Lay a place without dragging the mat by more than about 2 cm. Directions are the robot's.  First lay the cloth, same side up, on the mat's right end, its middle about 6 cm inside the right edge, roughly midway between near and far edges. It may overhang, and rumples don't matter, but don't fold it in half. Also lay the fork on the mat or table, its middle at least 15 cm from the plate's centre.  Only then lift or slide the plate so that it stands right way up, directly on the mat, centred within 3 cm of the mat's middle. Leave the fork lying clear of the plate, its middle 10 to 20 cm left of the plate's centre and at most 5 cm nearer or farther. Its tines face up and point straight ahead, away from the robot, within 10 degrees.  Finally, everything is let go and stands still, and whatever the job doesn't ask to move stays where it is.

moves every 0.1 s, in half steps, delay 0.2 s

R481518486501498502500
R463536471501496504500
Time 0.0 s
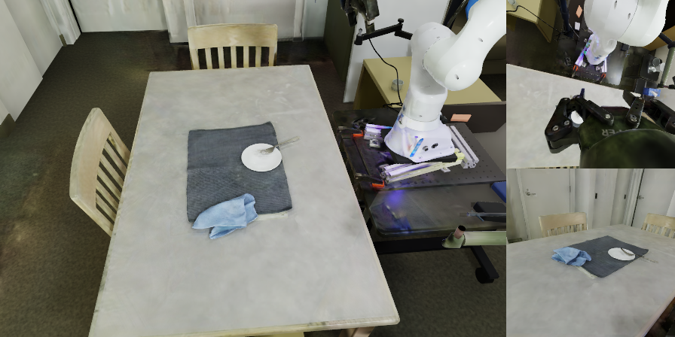C546 R573609482534593489528479406088e667550485

R446552457500494506500
R438562447500492506500
R435564444500492506500
R435564442500492506500
R435562444500494506500
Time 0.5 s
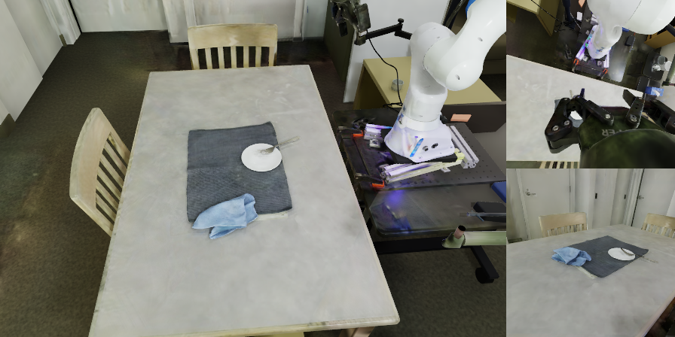C546 R566616477530595491532481407088e664549485

R435560444500494506500
R435560444500496506500
R434560442500496506494
R434562442500496506494
R434562442500496506495
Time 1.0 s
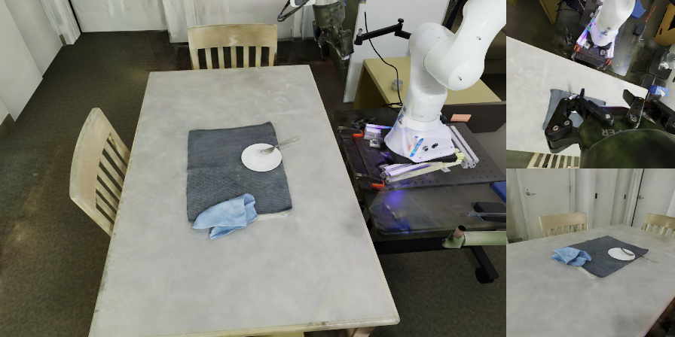C546 R554627468525596493539484409087e656545484

R435562444500496506500
R435562444500496506500
R435562444500496506500
R434562442500496506500
R434562442500496506500
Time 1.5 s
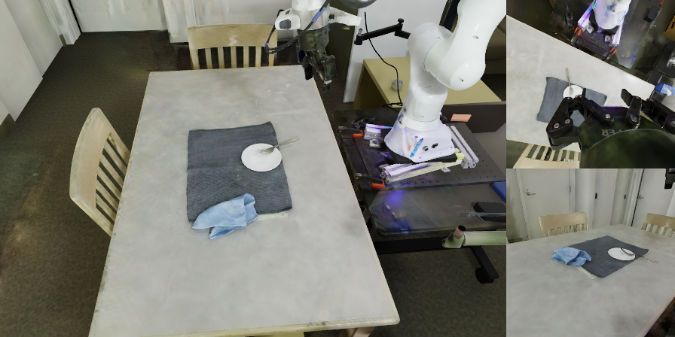C546 R542639459520598495544487411082e644543482

R432560441500496506500
R430560440501496504500
R426558439501496504500
R424558439500496506500
R422558438500496506494
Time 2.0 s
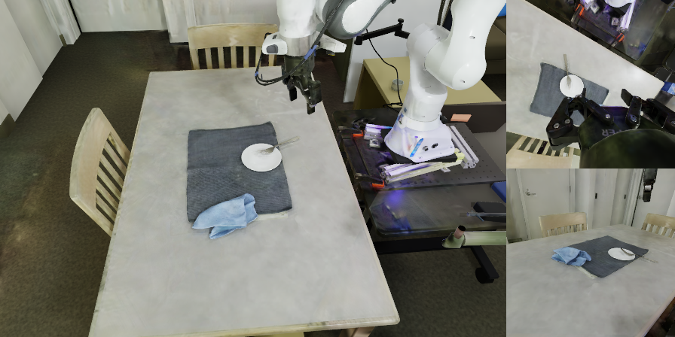C546 R532650450515599497549490414082e632541478

R422560438500496506494
R424560439500496506500
R421560440500496506500
R421562440500496506500
R421562442500496506500
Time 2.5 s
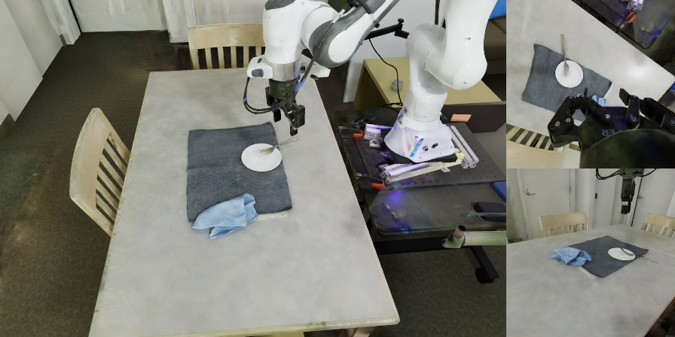C546 R521661440510600498554493416075e618543473

R421562442502494507500
R421564442502494507500
R424560447504494507500
R439546460505496505500
R443540465503498505496
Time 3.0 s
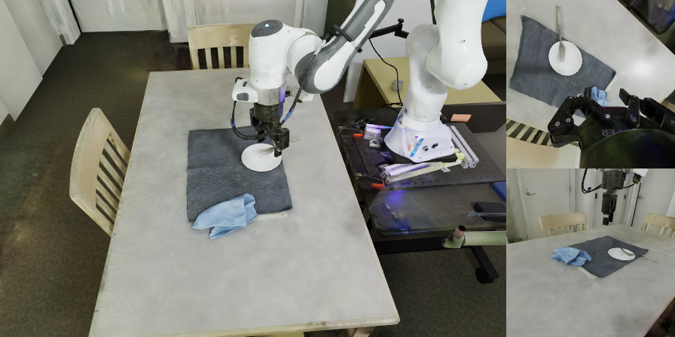C546 R509672431505600498558495419075e604547467

R449532469503498505500
R452528472503498505500
R457524475
R463522477
R466518480503500503500
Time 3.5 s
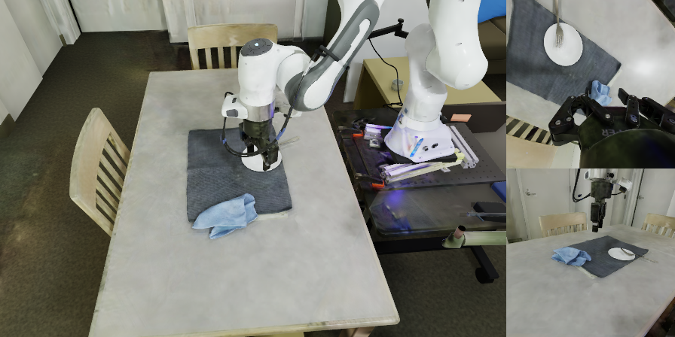C546 R502679426503600498560497420071e595551464

R468516481
R470514483503500505500
R471514484
R473514484
R477512487
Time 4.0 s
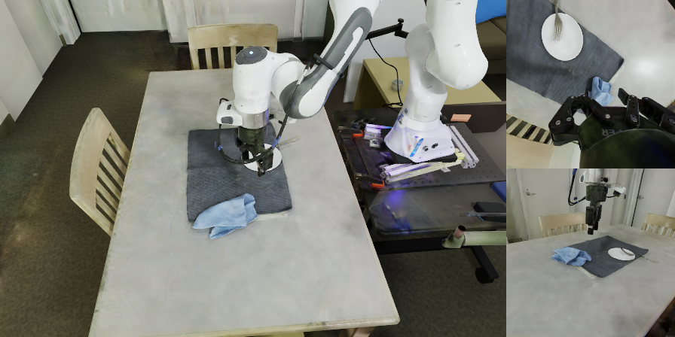C546 R499682423502600499561498421071e591553462

R480508488
R484504491
R486502492
R485502494
R485502494
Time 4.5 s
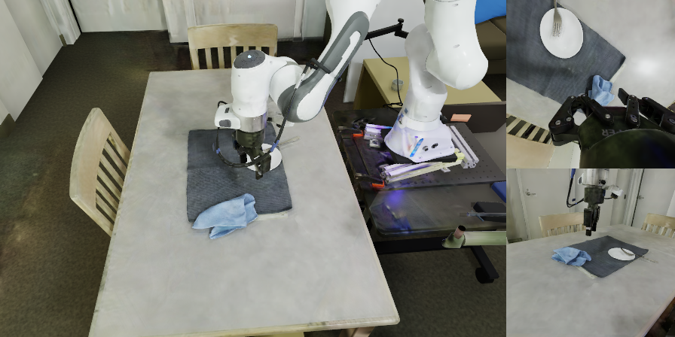C546 R497684422501600499561498421071e589555461

R489502495
R493502496
R497502497
hold
hold
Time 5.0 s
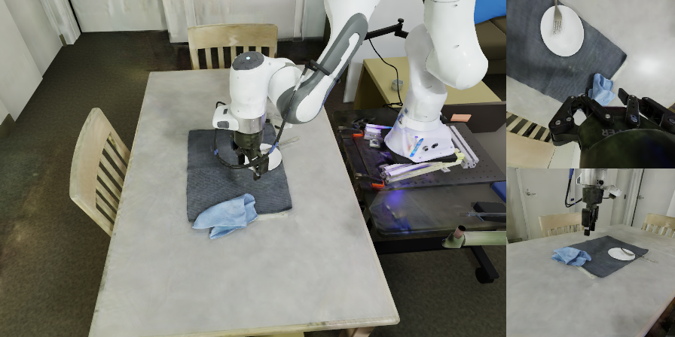C546 R496684421500600500561499421071e589555461

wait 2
R501528502
R501558502
R503586503500502500500
R505578504
R505582505500504500500
R505576505
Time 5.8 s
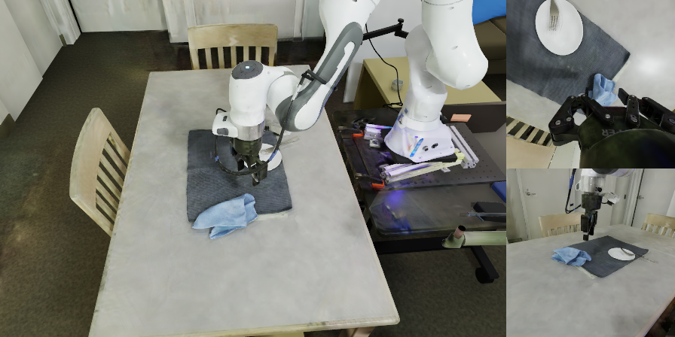C546 R495691421500600499560499420071e585558459

R504572507502504501500
R504564507
R502544507
R498534506
R496528505
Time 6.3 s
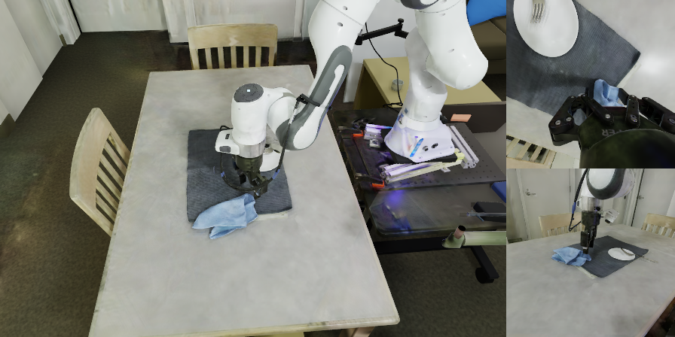C546 R496705421501600500559499419071e578564457

R495526505
R494524507
R494524507
R494522507
R494522507
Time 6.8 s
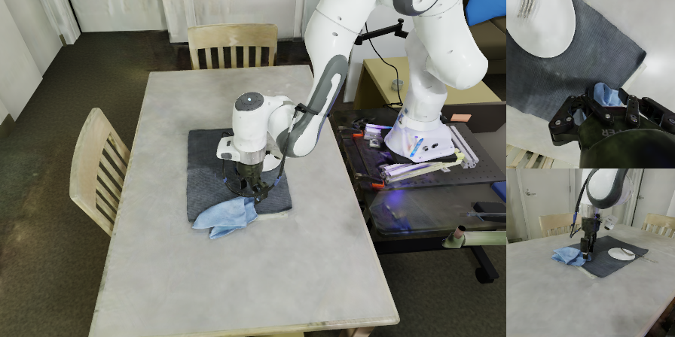C546 R497710421501600500559499419071e576567456

R494520507
R494514507
R494508507
R494504507
R495504509
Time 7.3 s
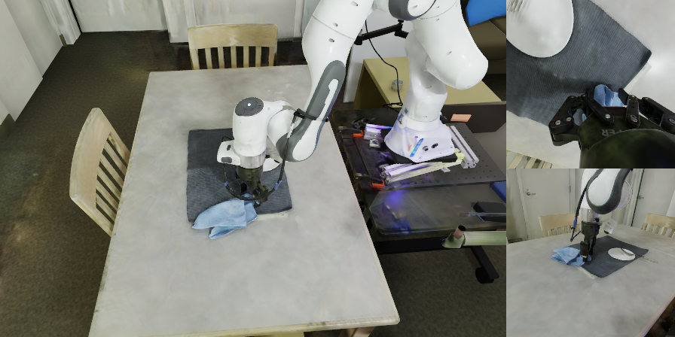C546 R497714421501600500559499419071e574569455

R496504507
R498504508
R499502504
hold
hold
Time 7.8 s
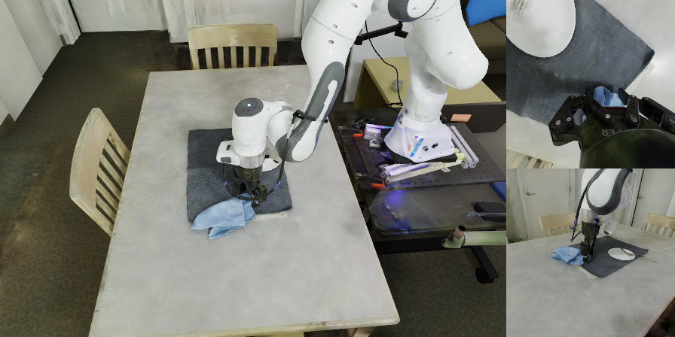C546 R496714422500600500559500419071e574569455

hold
hold
hold
R502498501498502499460
R502498501498502499460
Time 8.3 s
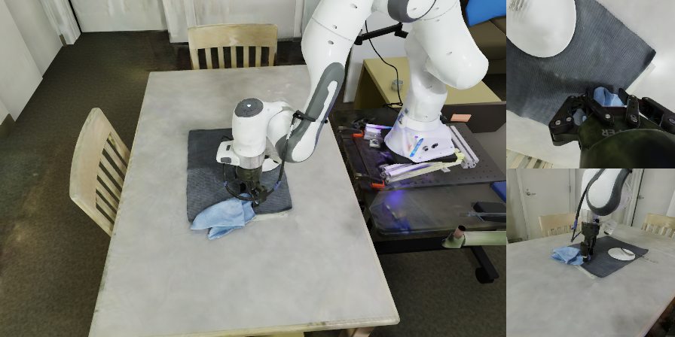C546 R496715422500600500559500419071e574569454

R502498501498502499460
R502498501498500499460
R502498501498500499460
R502498501498500499460
R502498501498500499469
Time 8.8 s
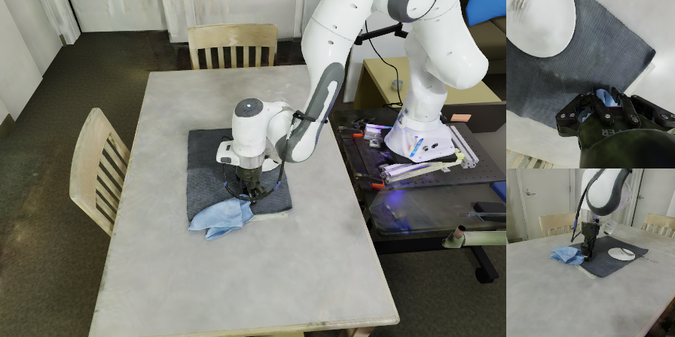C546 R496714422500600500558500419036e574569454

R502498499498500499478
R503498497498500499478
R505498497498500499478
R505498497
R505498497
R504498499
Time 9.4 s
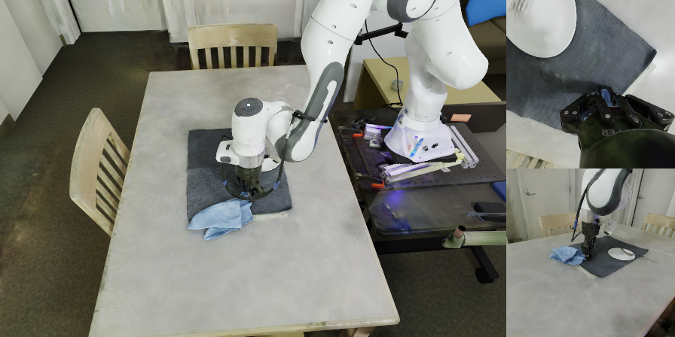C546 R496714422500600500558500419022e574569455

hold
hold
hold
hold
hold
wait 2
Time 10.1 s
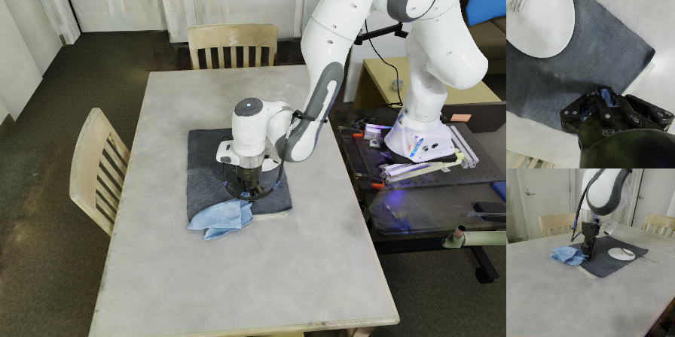C546 R496715422500600499558499418022e574569455

R488456497
R477414493
R454392495
R435382500
R436410527
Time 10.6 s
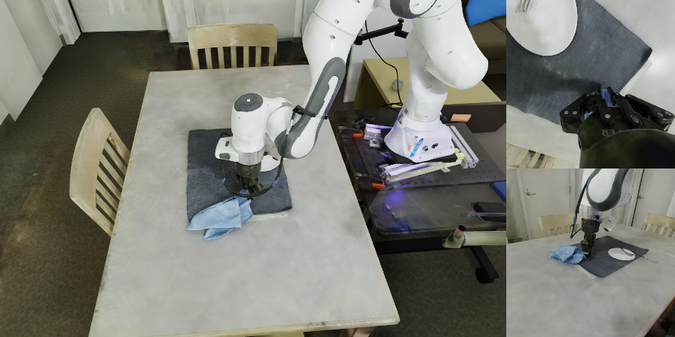C546 R494709421499600499558500419022e575567456

R443444554
R460476561
R469496572504502495490
R476502578
R476500585
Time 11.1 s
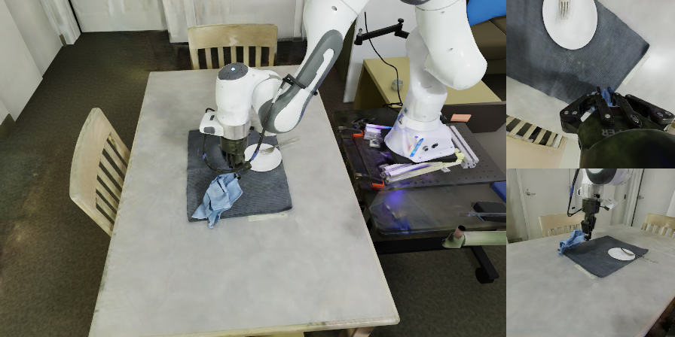C546 R485694427498600498558500419022e579562460

R481500565
R482500570503502497490
R483500574
R482500584
R487500569
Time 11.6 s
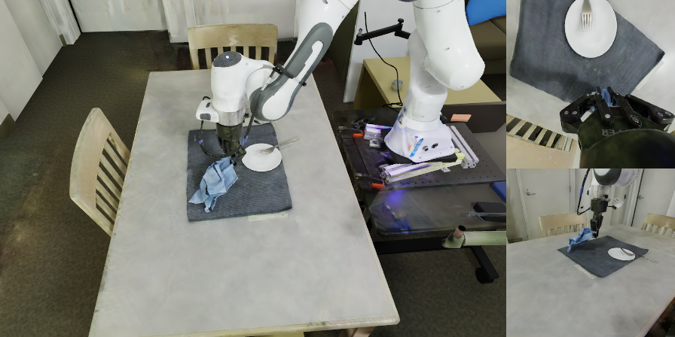C546 R481694442499600499557500418022e577562465

R485500573501504496490
R485500575
R484500587
R486500571
R484500572
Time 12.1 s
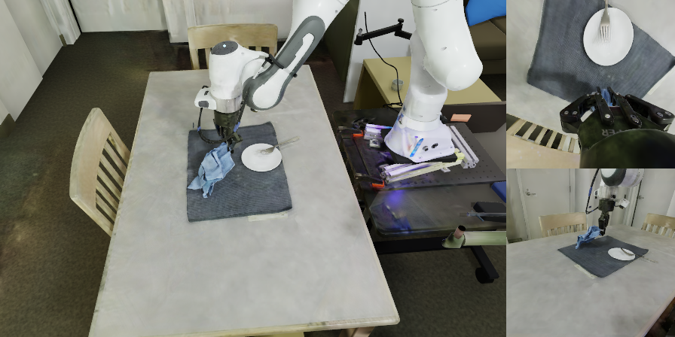C546 R479694457499600499556500417022e577562470

R481500574
R478500585503502497490
R478500569
R477502573
R474504576
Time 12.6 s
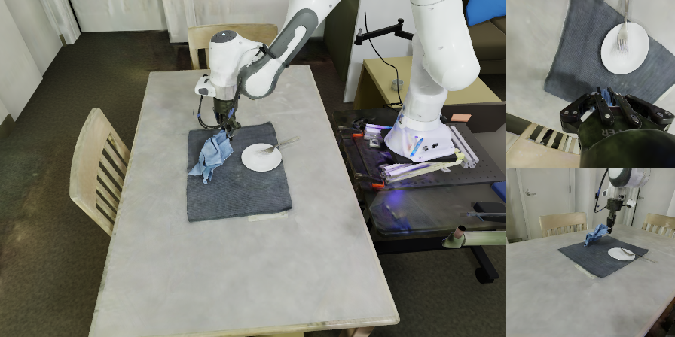C546 R477694472498600499555500417022e576562474

R471506585
R472508569501502496490
R471512573
R472514577
R471516587502502494490
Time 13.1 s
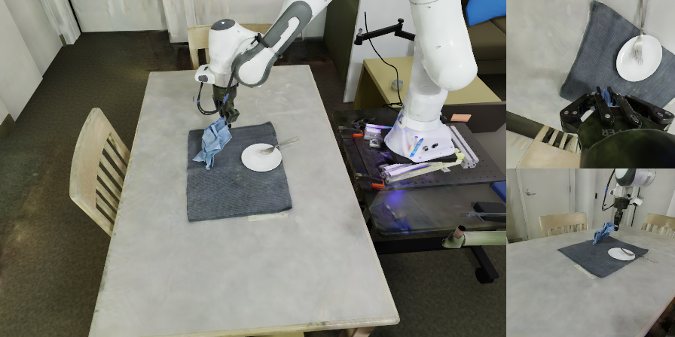C546 R475693486498600499555501416022e576563479

R479520596502502494490
R488526599502504494490
R492526579
R515536565
R533542553
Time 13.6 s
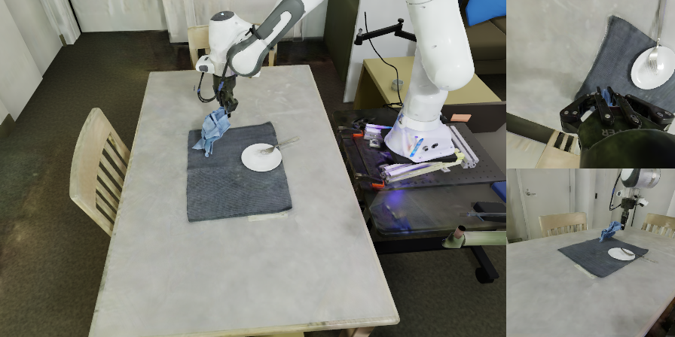C546 R475694502498600499553500415022e574565484

R536542541
R551546533
R563548526
R573548521
R560532517502500501481
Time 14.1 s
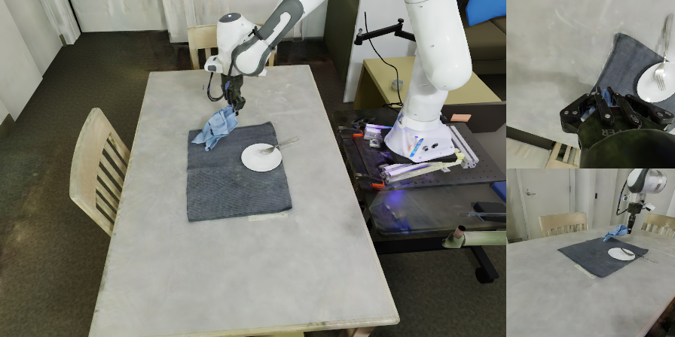C546 R482700510500600499553499415021e574565487

R556524514502500501481
R550518514502500501481
R547518511
R542518512
R535514510
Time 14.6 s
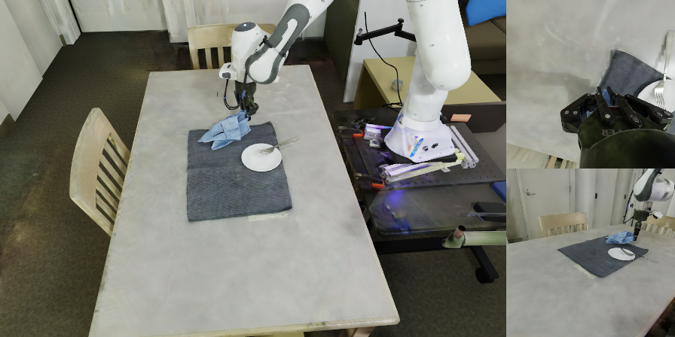C546 R493707513501600499553499415020e576564488

R526510510
R514510508
R507512506
R500514506
R496518505
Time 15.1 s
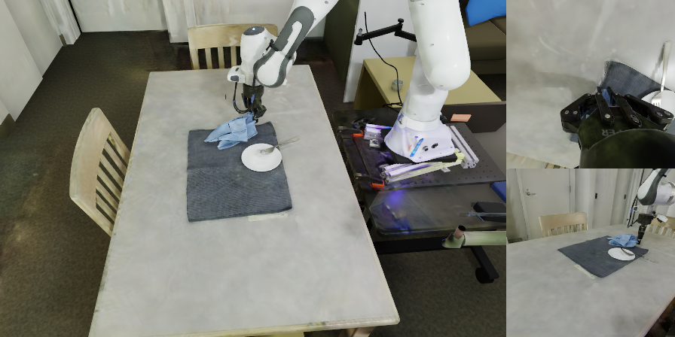C546 R499711514501600499553499415020e577563489

R495522505
R492520506
R492520506
R490518505
R490516505
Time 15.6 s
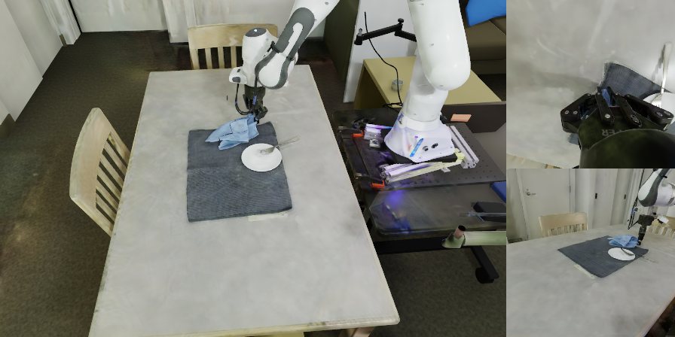C546 R500712514501600499553499415019e576564489

R490514505
R490514505
R490514505
R490510505
R488506505
R491502504
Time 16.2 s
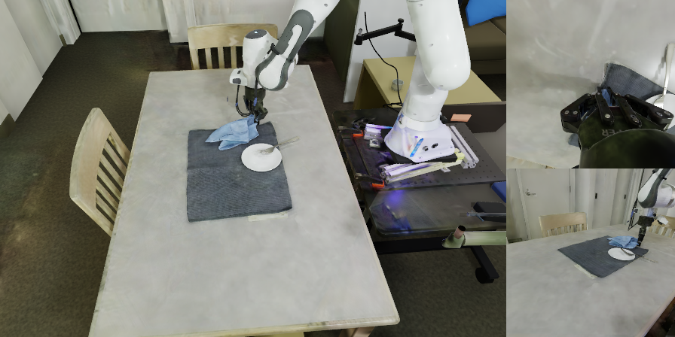C546 R500713514501600500553499415019e576564489

R493500502
hold
hold
hold
hold
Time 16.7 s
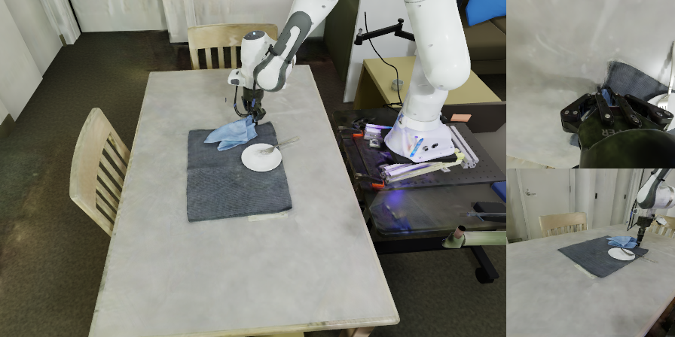C546 R499714514500600500553500415019e575565490

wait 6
R502498499500500500534
R502498501500500500534
R502498501500500500533
R502498501500500500524
R502498501500500500516
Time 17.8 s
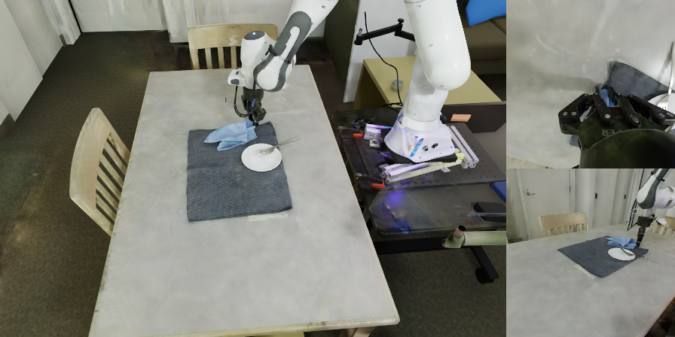C546 R499714514500600500553500415033e574565489

R502498499500500500507
hold
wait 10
R502452501
R500406500
R513384485
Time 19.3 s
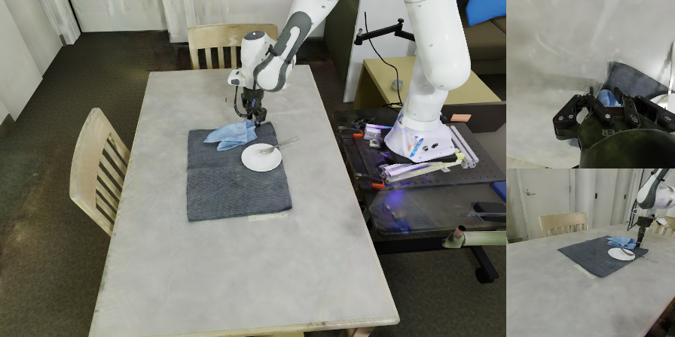C546 R499714514501600500553500415053e576565489

R527378470499498502500
R552412448500496500495
R568448436502496501495
R576476432
R576490430504498499500
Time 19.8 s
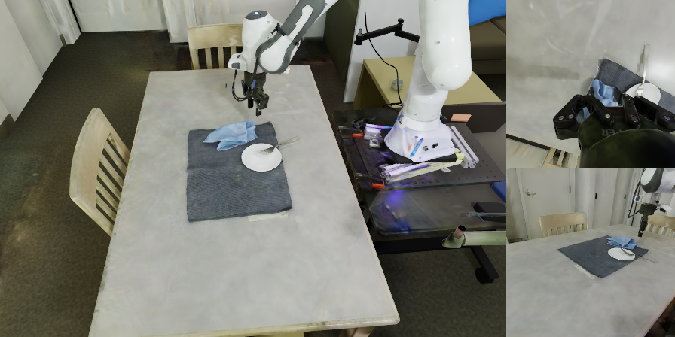C546 R501696509500600498555499416050e586555486

R569492432
R562492437505498504500
R542490454505500504500
R536490462505500505492
R528490468505500505492
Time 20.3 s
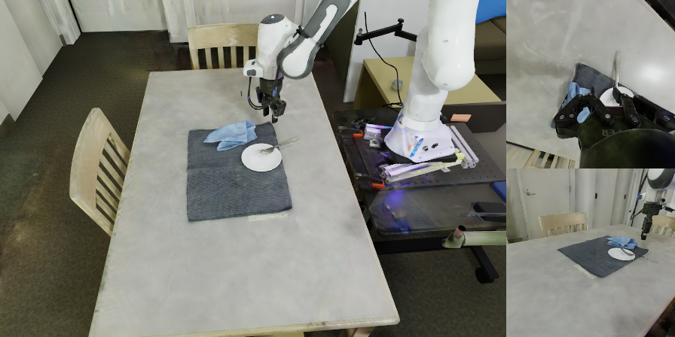C546 R515695496503600497557496418048e596549481

R523492471505500505494
R518494474505500505500
R513494477507502506500
R509494482507502506500
R506494485505502505500
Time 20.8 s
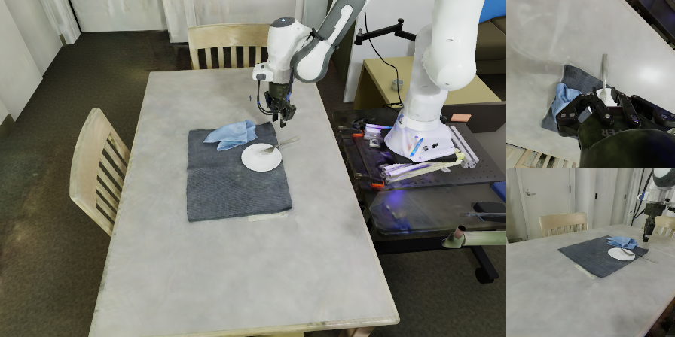C546 R521694489503600497558496419040e602547480

R504496487505502505500
R501496488505502505500
R502496486505502505500
R496496491505502505500
R493496496505502505500
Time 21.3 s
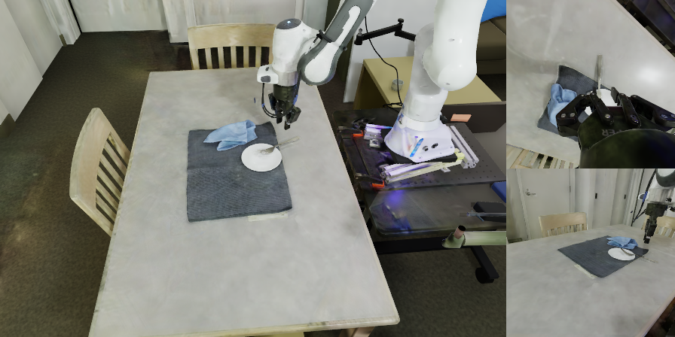C546 R525694486502600498559497419040e604546479

R490496499505502505500
R489496501505502505500
R487498501505502505500
R487498501505502505500
R489498501
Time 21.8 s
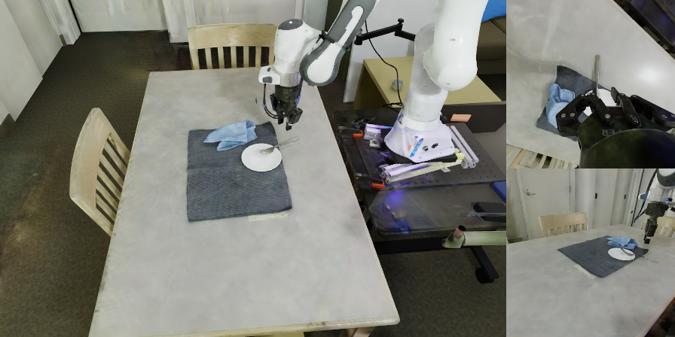C546 R525693485502600498559497419040e605545478

R495500503
R497500503
R499500504
hold
hold
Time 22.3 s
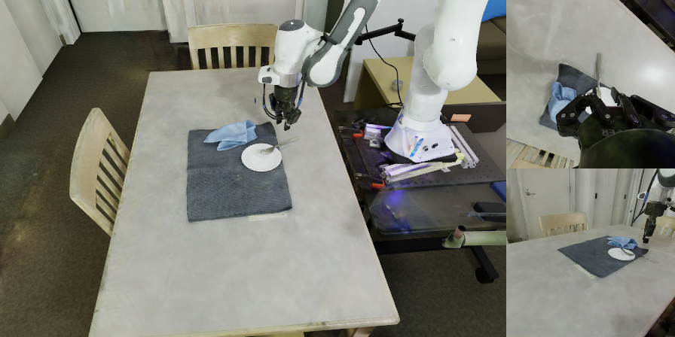C546 R524693485500600500558500419040e605545478

hold
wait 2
R498530501500498500500
R498560501500496500500
R498576501
R496588501499494498500
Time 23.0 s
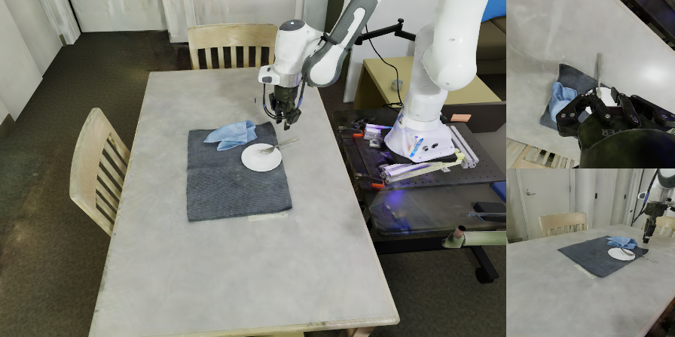C546 R524694485499600500558500419040e604546478

R491586502499494498500
R489578503499494498500
R485566502499494498500
R480550503499494498500
R479542500
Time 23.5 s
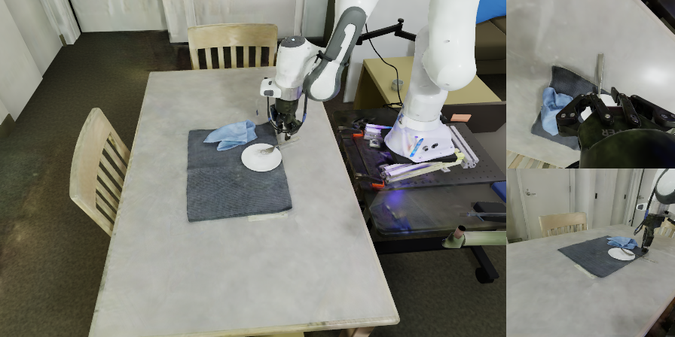C546 R525705485499600501559501419040e595550479

R479536500
R479534500
R481536501
R481536501
R481536501
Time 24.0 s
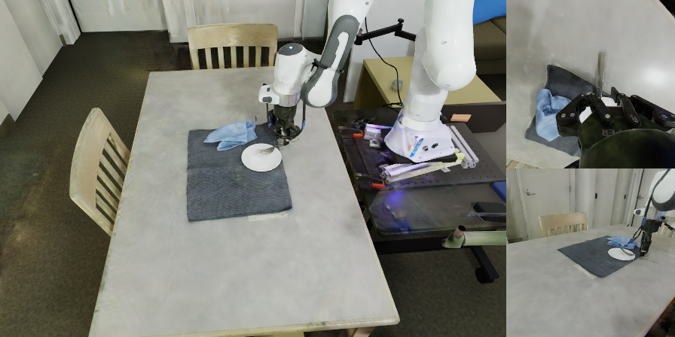C546 R524710484500600501560501420040e589553479

R483534501
R485528502
R487522502
R487518502
R487516502
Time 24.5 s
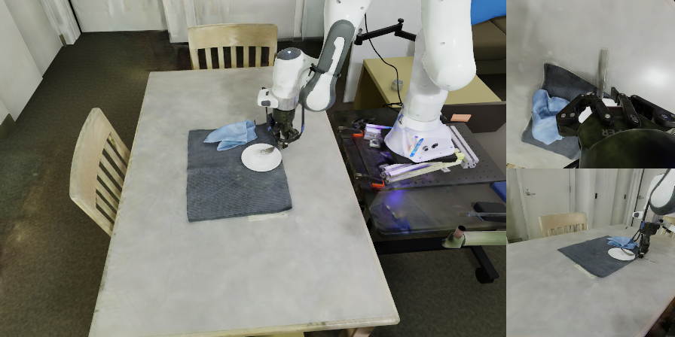C546 R524713484500600501560501420040e586555479

R489514503
R491512502
R496508501
hold
hold
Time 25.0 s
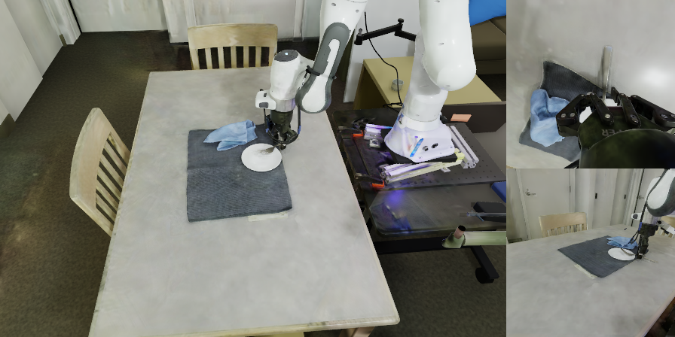C546 R522715484500600500561500421040e584556479

R502496499
R502494499
R502496499
R502496499
R502496499
R502496499
R502496499
R502496499
R502496499500500500460
R502496499500500500460
R502496499500500500464
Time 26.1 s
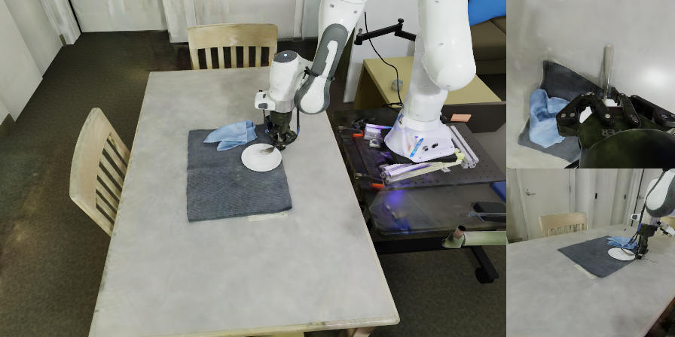C546 R522716484500600500561500421038e583557479

R502496499500500500473
R504496499500502500482
R504498499500502500491
R504498499500502500493
R504498499500500500493
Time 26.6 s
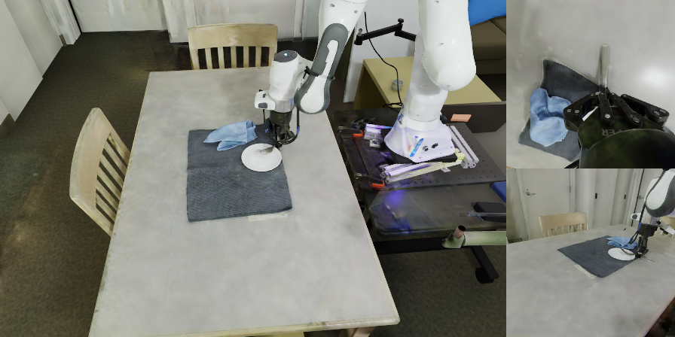C546 R521716484500600500561500421007e583557479

R502498501500500500493
hold
hold
hold
hold
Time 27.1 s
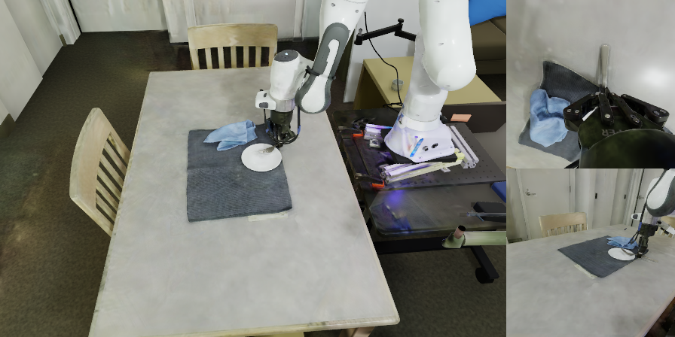C546 R522715484500600500561500421007e585556479

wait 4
R499458498
R495414495
R486408469501508498493
R476416447501516498493
R479444444501516496493
R472472438504518495493
R462492437504522495493
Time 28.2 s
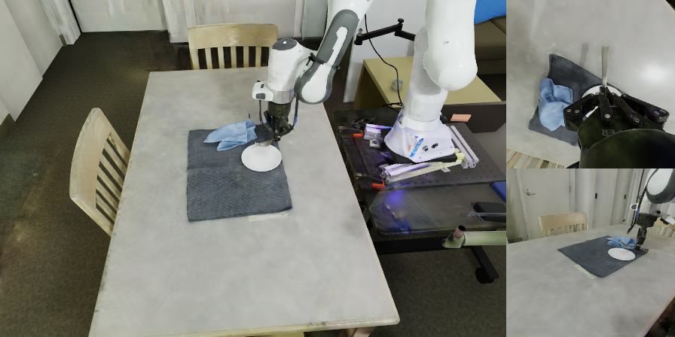C546 R519704479499600499558500419007e592551477

R451502432504524495493
R457508452504518495493
R454516451506518493493
R450520448506520493493
R443520438507522491493
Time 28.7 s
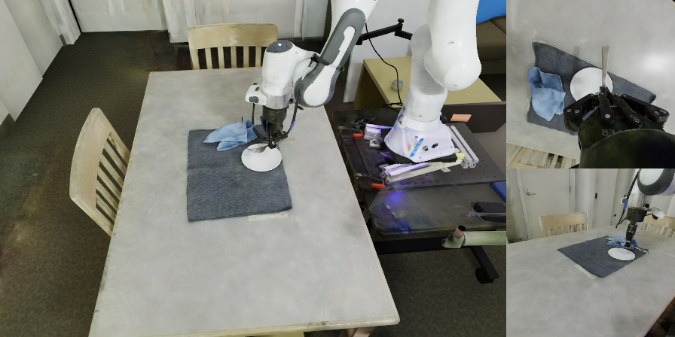C546 R514699465499600498548498412007e594551473

R451520453506518493493
R447520452506518493493
R444520449506520493493
R438520439506522493493
R447520454508518494493
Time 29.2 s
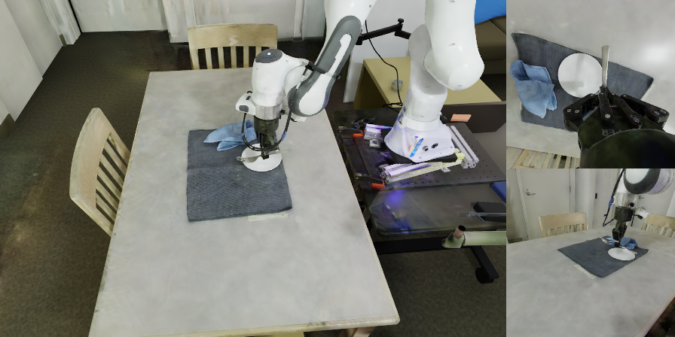C546 R508699452501600498537497407007e589553469

R446522449508518494493
R444522447508520494493
R438522439508524494493
R446522456508518494493
R445524451508518494493
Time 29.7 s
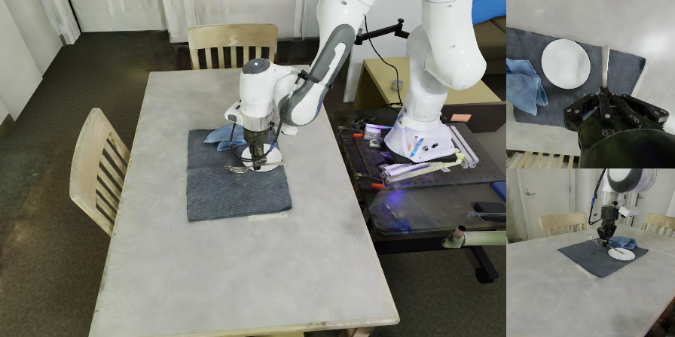C546 R501699440502600497526497403007e585557464

R442526448508522494493
R437526438508524494493
R449524454507518496493
R455544466507514496493
R462560479507512496493
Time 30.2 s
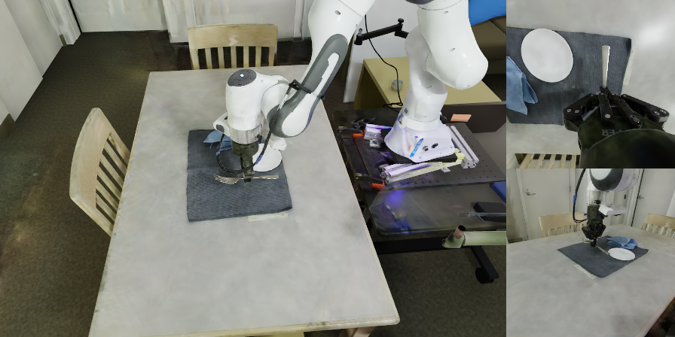C546 R493699427503600497514497401007e580562459

R466568486507510496493
R468568489505510495493
R471562494505508497493
R473554499505506497493
R477548502504504499493
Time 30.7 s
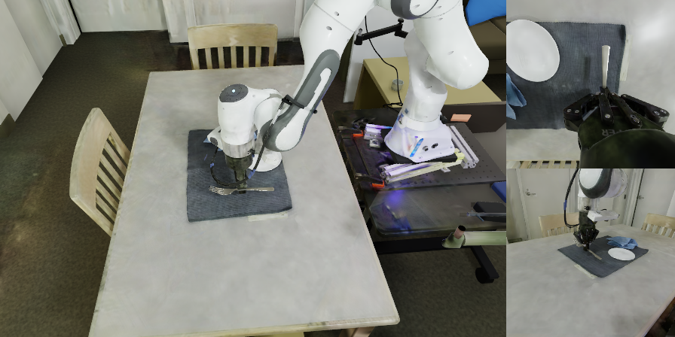C546 R490706422505600498509498400007e575568455

R479544502
R480542503
R480540503
R480540503
R480536503
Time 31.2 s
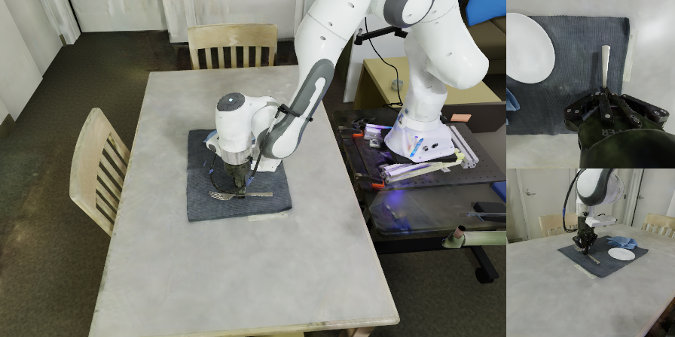C546 R490711422506600499509498400007e572571453

R480532503
R481526501
R481522501
R483522501
R482522503
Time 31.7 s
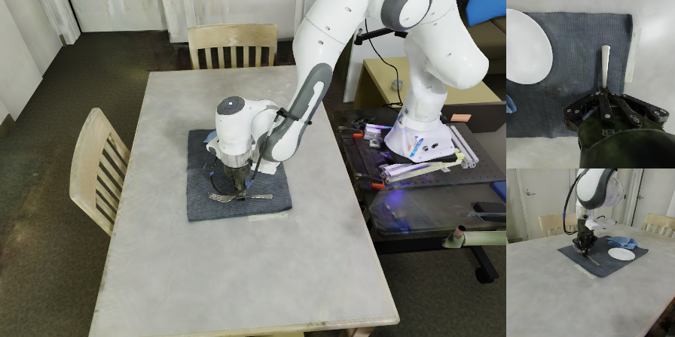C546 R489713422506600499509498400007e571573453

R484520504
R489516503
R494508500
hold
hold
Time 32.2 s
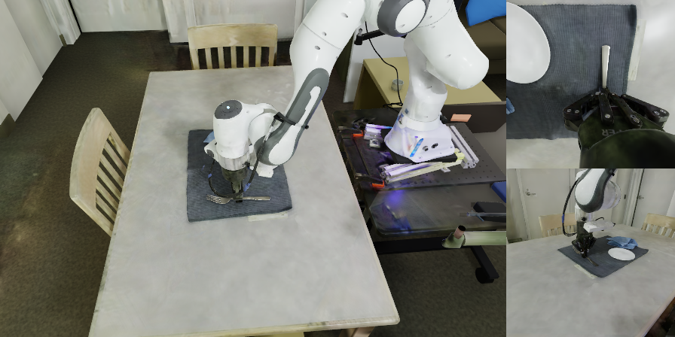C546 R488716422505600500507499400007e570575452

R501496502
R503496503
R503498503
R503498503
R503498503
R503498503
R504498501
R504498501
R504498501500500500524
R504498501500500500524
R504498501500500500523
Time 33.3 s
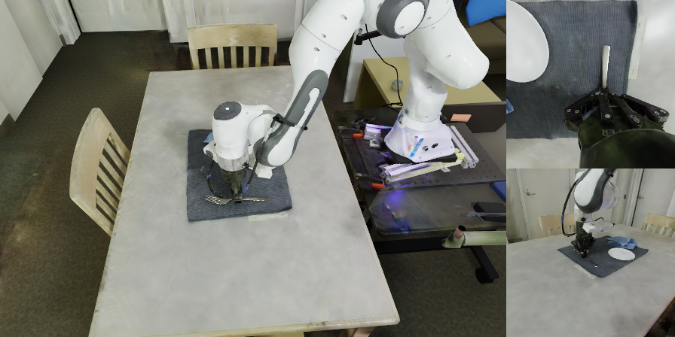C546 R487716422505600500507500400008e569576451

R504498501500500500514
R504498501500500500505
R504498501
R504498501
R504496501
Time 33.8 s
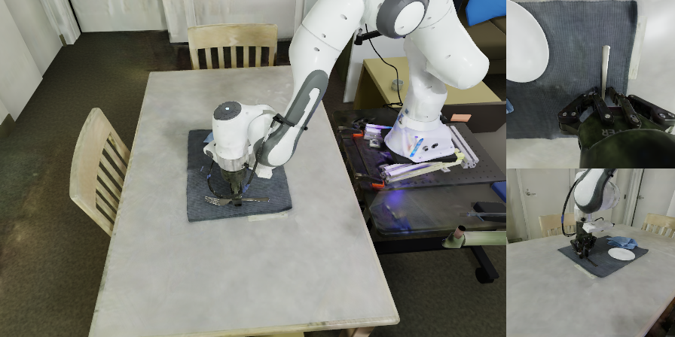C546 R487716422505600500507500400031e569576452

R502496501
R502496501
hold
hold
hold
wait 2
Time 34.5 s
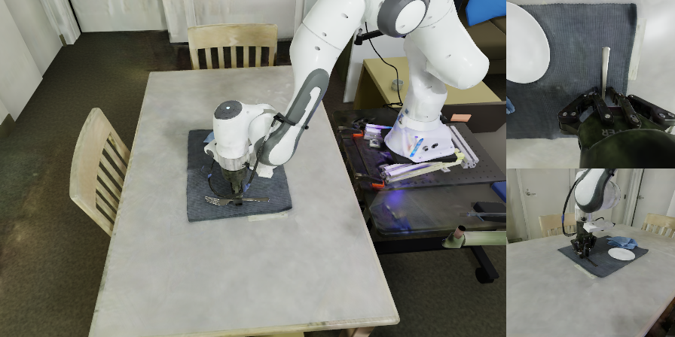C546 R487716422505600500507500400031e570575452

hold
R499458502
R503416505
R521414529500496500500
R545426554501494498500
R555456563501492496500
R563482576501490496506
R565498579501488498506
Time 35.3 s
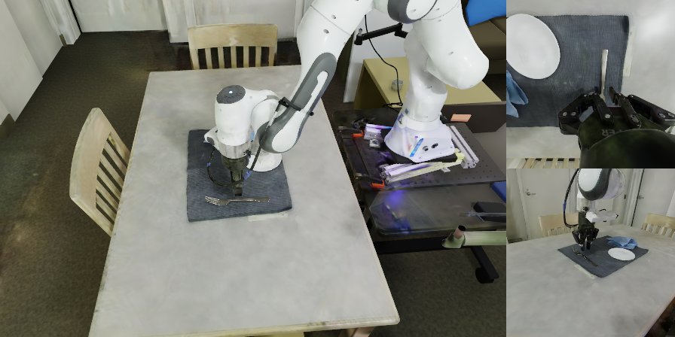C546 R488705424503600499507499400031e575568455

R564506583500486500505
R549504562499488502500
R549502562499486502500
R550500564499486502500
R554502574499486502500
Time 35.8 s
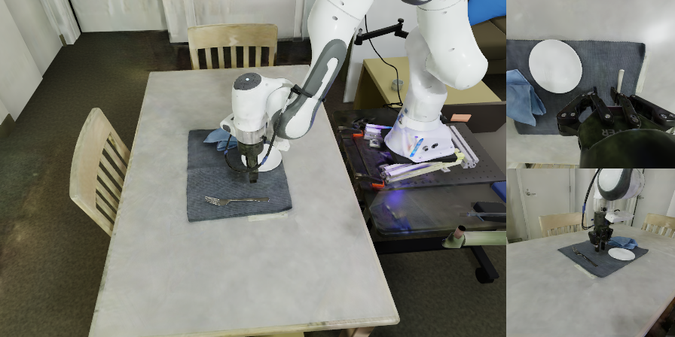C546 R499705437504600500511500401037e580561460

R541500562499488502500
R542500564499488504506
R545500567499486504506
R553500576499486504500
R541498562499488502500
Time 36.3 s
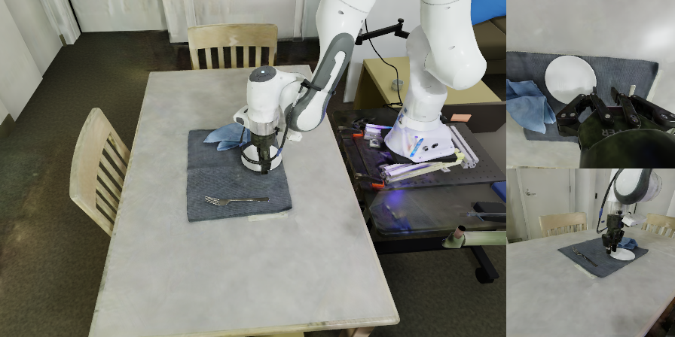C546 R508707448503600500516500401042e584558464

R542498564499488502500
R543498566499486502500
R546500571499486504500
R539500561499488504500
R534498555499490504507
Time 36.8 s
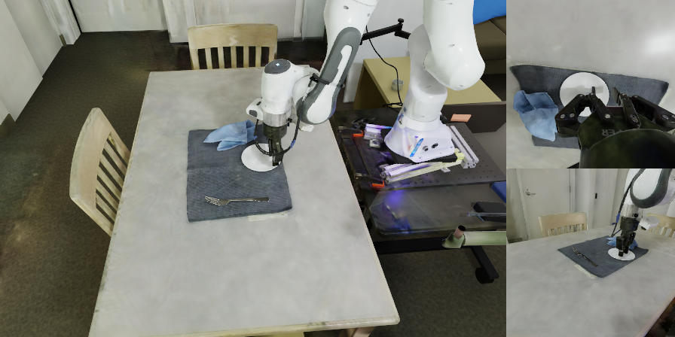C546 R516708458502600500520500402044e587555468

R529496546499490502507
R523496542499490502505
R519496537499492502500
R513496533499492502500
R508496529499492502500
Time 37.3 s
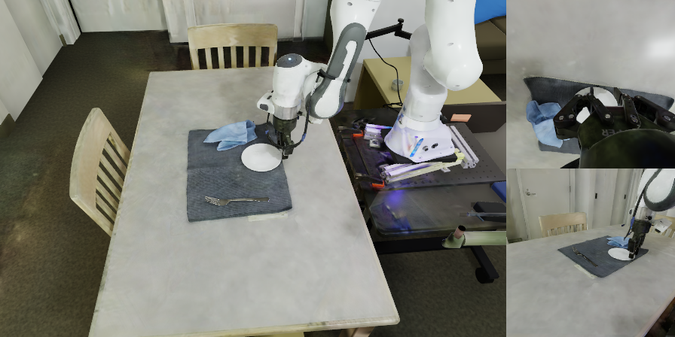C546 R524710469501600500525500403051e590553472

R505496526498494501500
R505496526498494501500
R504496524498494501500
R505496520498494501500
R501496513
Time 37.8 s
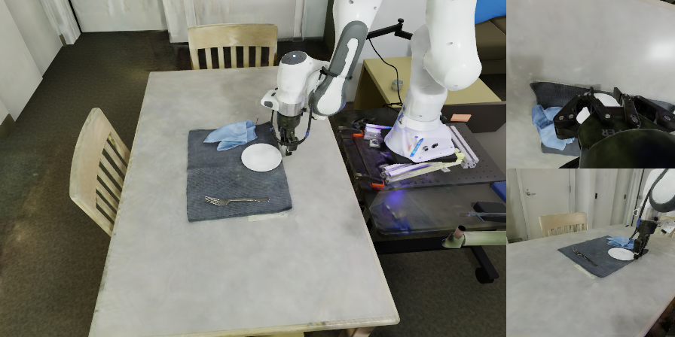C546 R527710473501600501527500404051e591552474

R498496508
R495496505
R493496502
R491496502
R491496504
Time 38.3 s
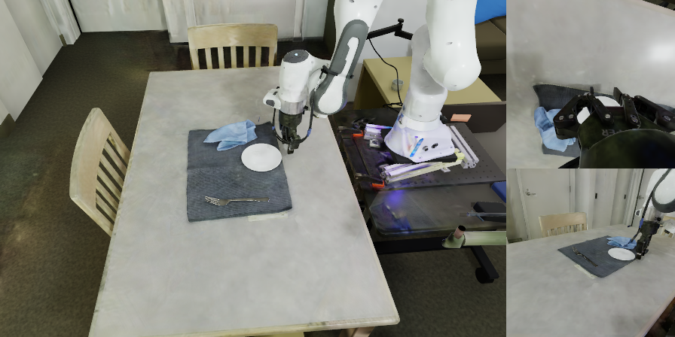C546 R529710475501600501528500404051e592552475

R491496502
R493496502
R494498500
R496500499
hold
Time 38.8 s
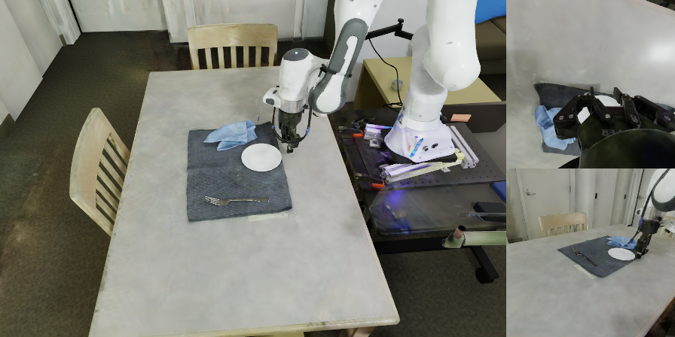C546 R528709475501600500529500404051e592551475

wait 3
R498524499
R498548499
R498556499
R498558499
R492546500
R488532499
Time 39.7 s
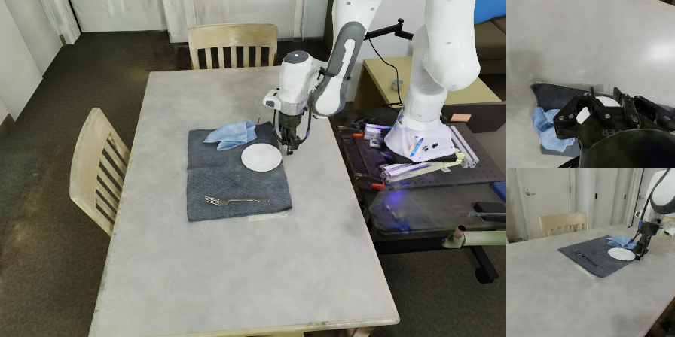C546 R528712475500600499529499404051e590553475

R482522499
R478518496
R474516495
R473516492
R471516492
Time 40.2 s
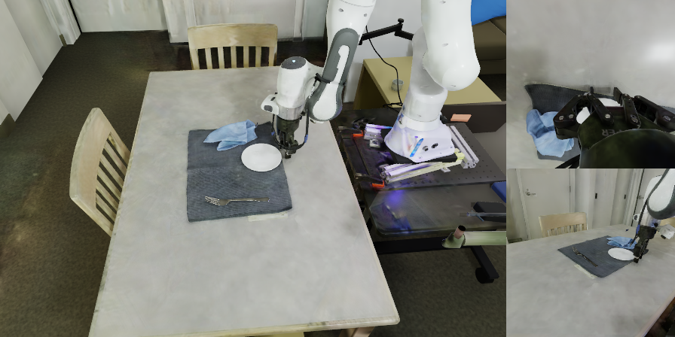C546 R526716474500600499529499404051e585555475

R470516489
R468518489
R465518486
R461520483
R457520482
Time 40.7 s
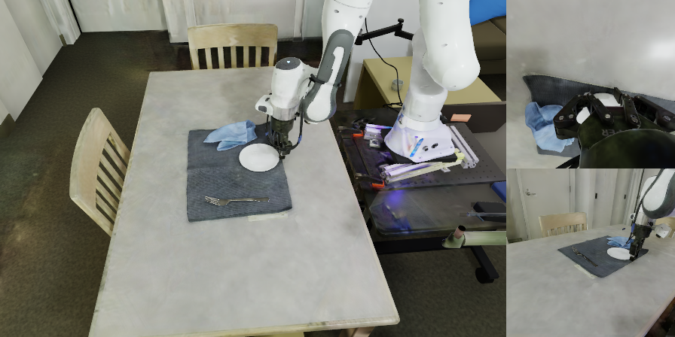C546 R521716474499600499530499405051e583557474

R455518481
R453518482
R453518482503506497500
R453518482503506497500
R456518485503506497500
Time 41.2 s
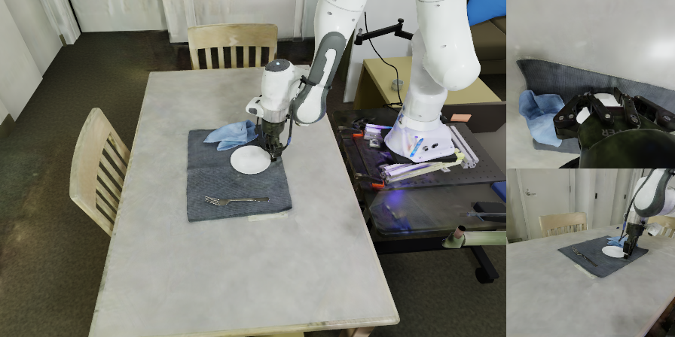C546 R513716471499600499531499405051e580559473

R462518489503504497500
R467518493503504497500
R478516496504504495500
R482516497504506495500
R482514497504506495500
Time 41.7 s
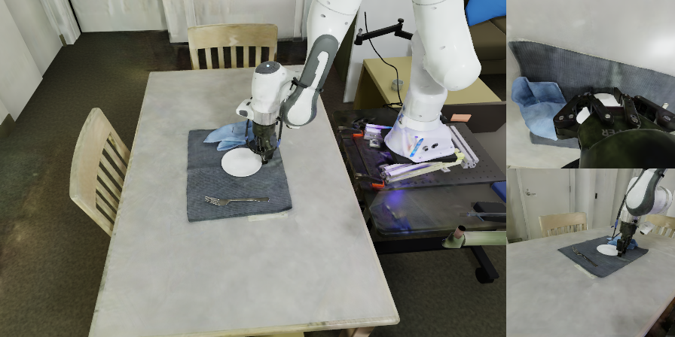C546 R506716468498600498531499405051e578561472

R480512496505504497500
R480512496505504497500
R482512497505504497500
R487512501505504495500
R493514502505504495500
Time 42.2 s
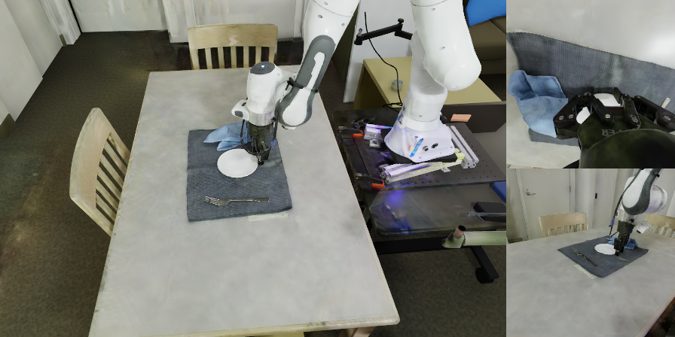C546 R503716467498600498531499405051e576563472

R495514505505504495500
R498514506505504497500
R498514506505504497500
R498514506505504497500
R499514504503504497500
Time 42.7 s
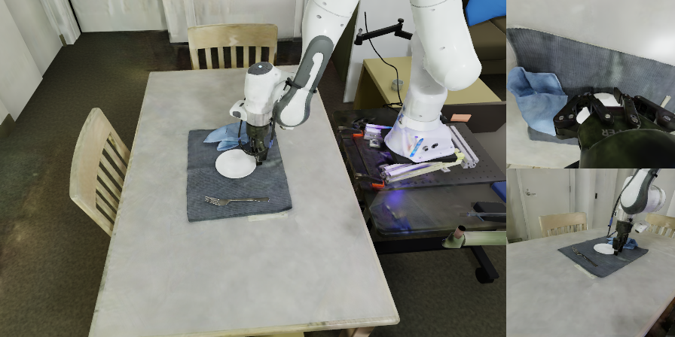C546 R501716466499600498531498405051e576563471

R499510502
R499506502
hold
hold
hold
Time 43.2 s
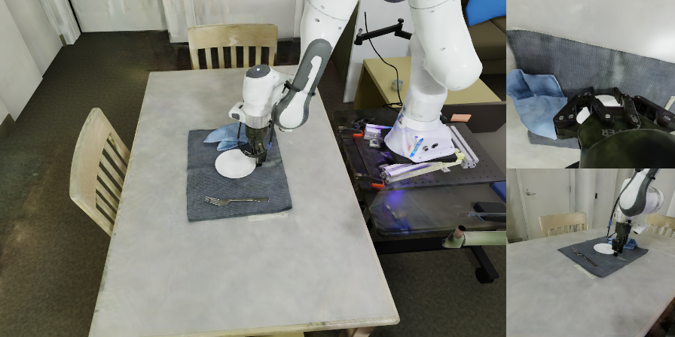C546 R501717467500600499528499404051e575564470

hold
R513456506500500500506
R524414509500500500506
R525366507500500500515
R524328503499500502510
R528358498499500502519
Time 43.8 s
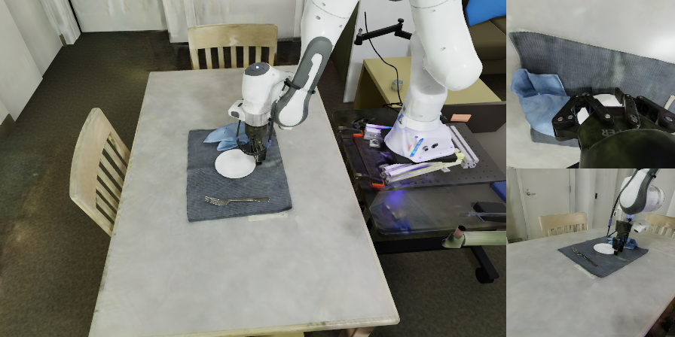C546 R501714468501600500528500404058e577562471

R533356495498500501510
R537358494498498499510
R533346495498498499511
R530332496499500502510
R526372495499500502508
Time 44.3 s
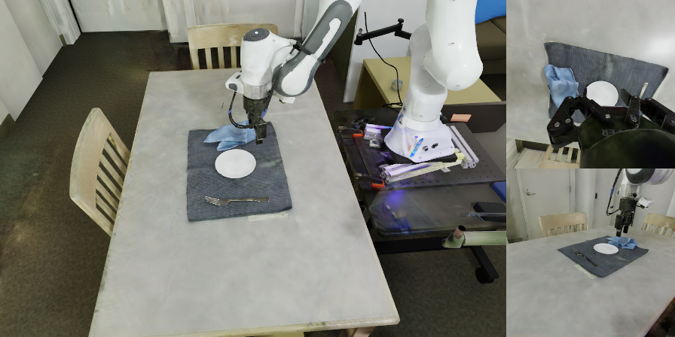C546 R501689468501600500528500404079e592551473

R523418494
R521464493
R518492495
R518500495
R516500494
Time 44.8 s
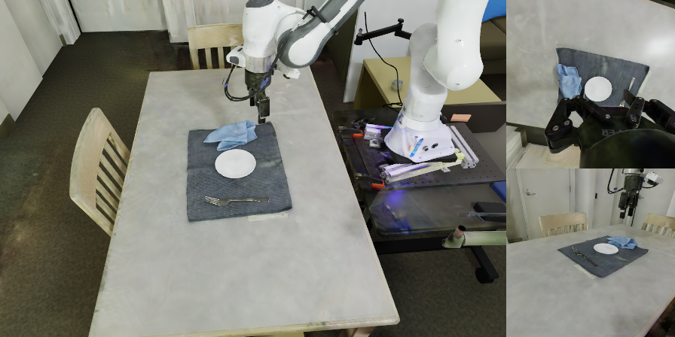C546 R502670468500600500528500404088e605546475

R514498496
R511494497
R507492498
R504492499
R502494499
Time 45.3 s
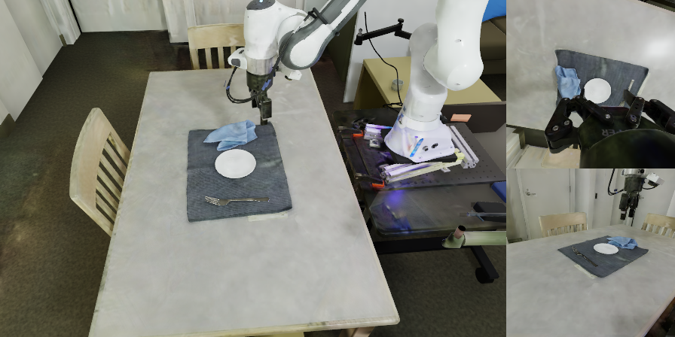C546 R504671468501600500528500404088e606545475

hold
hold
hold
hold
hold
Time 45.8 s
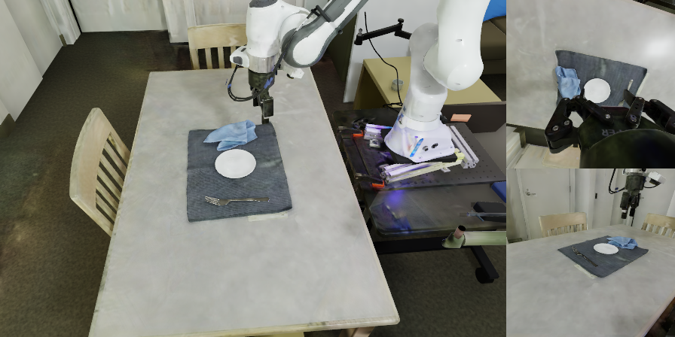C546 R504670468500600500528500404088e607545475

hold
hold
hold
hold
R496502499
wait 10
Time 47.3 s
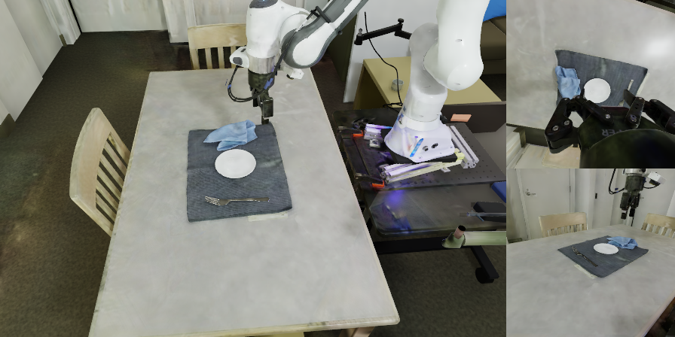C546 R504671468500600500528500404088e607545475

done
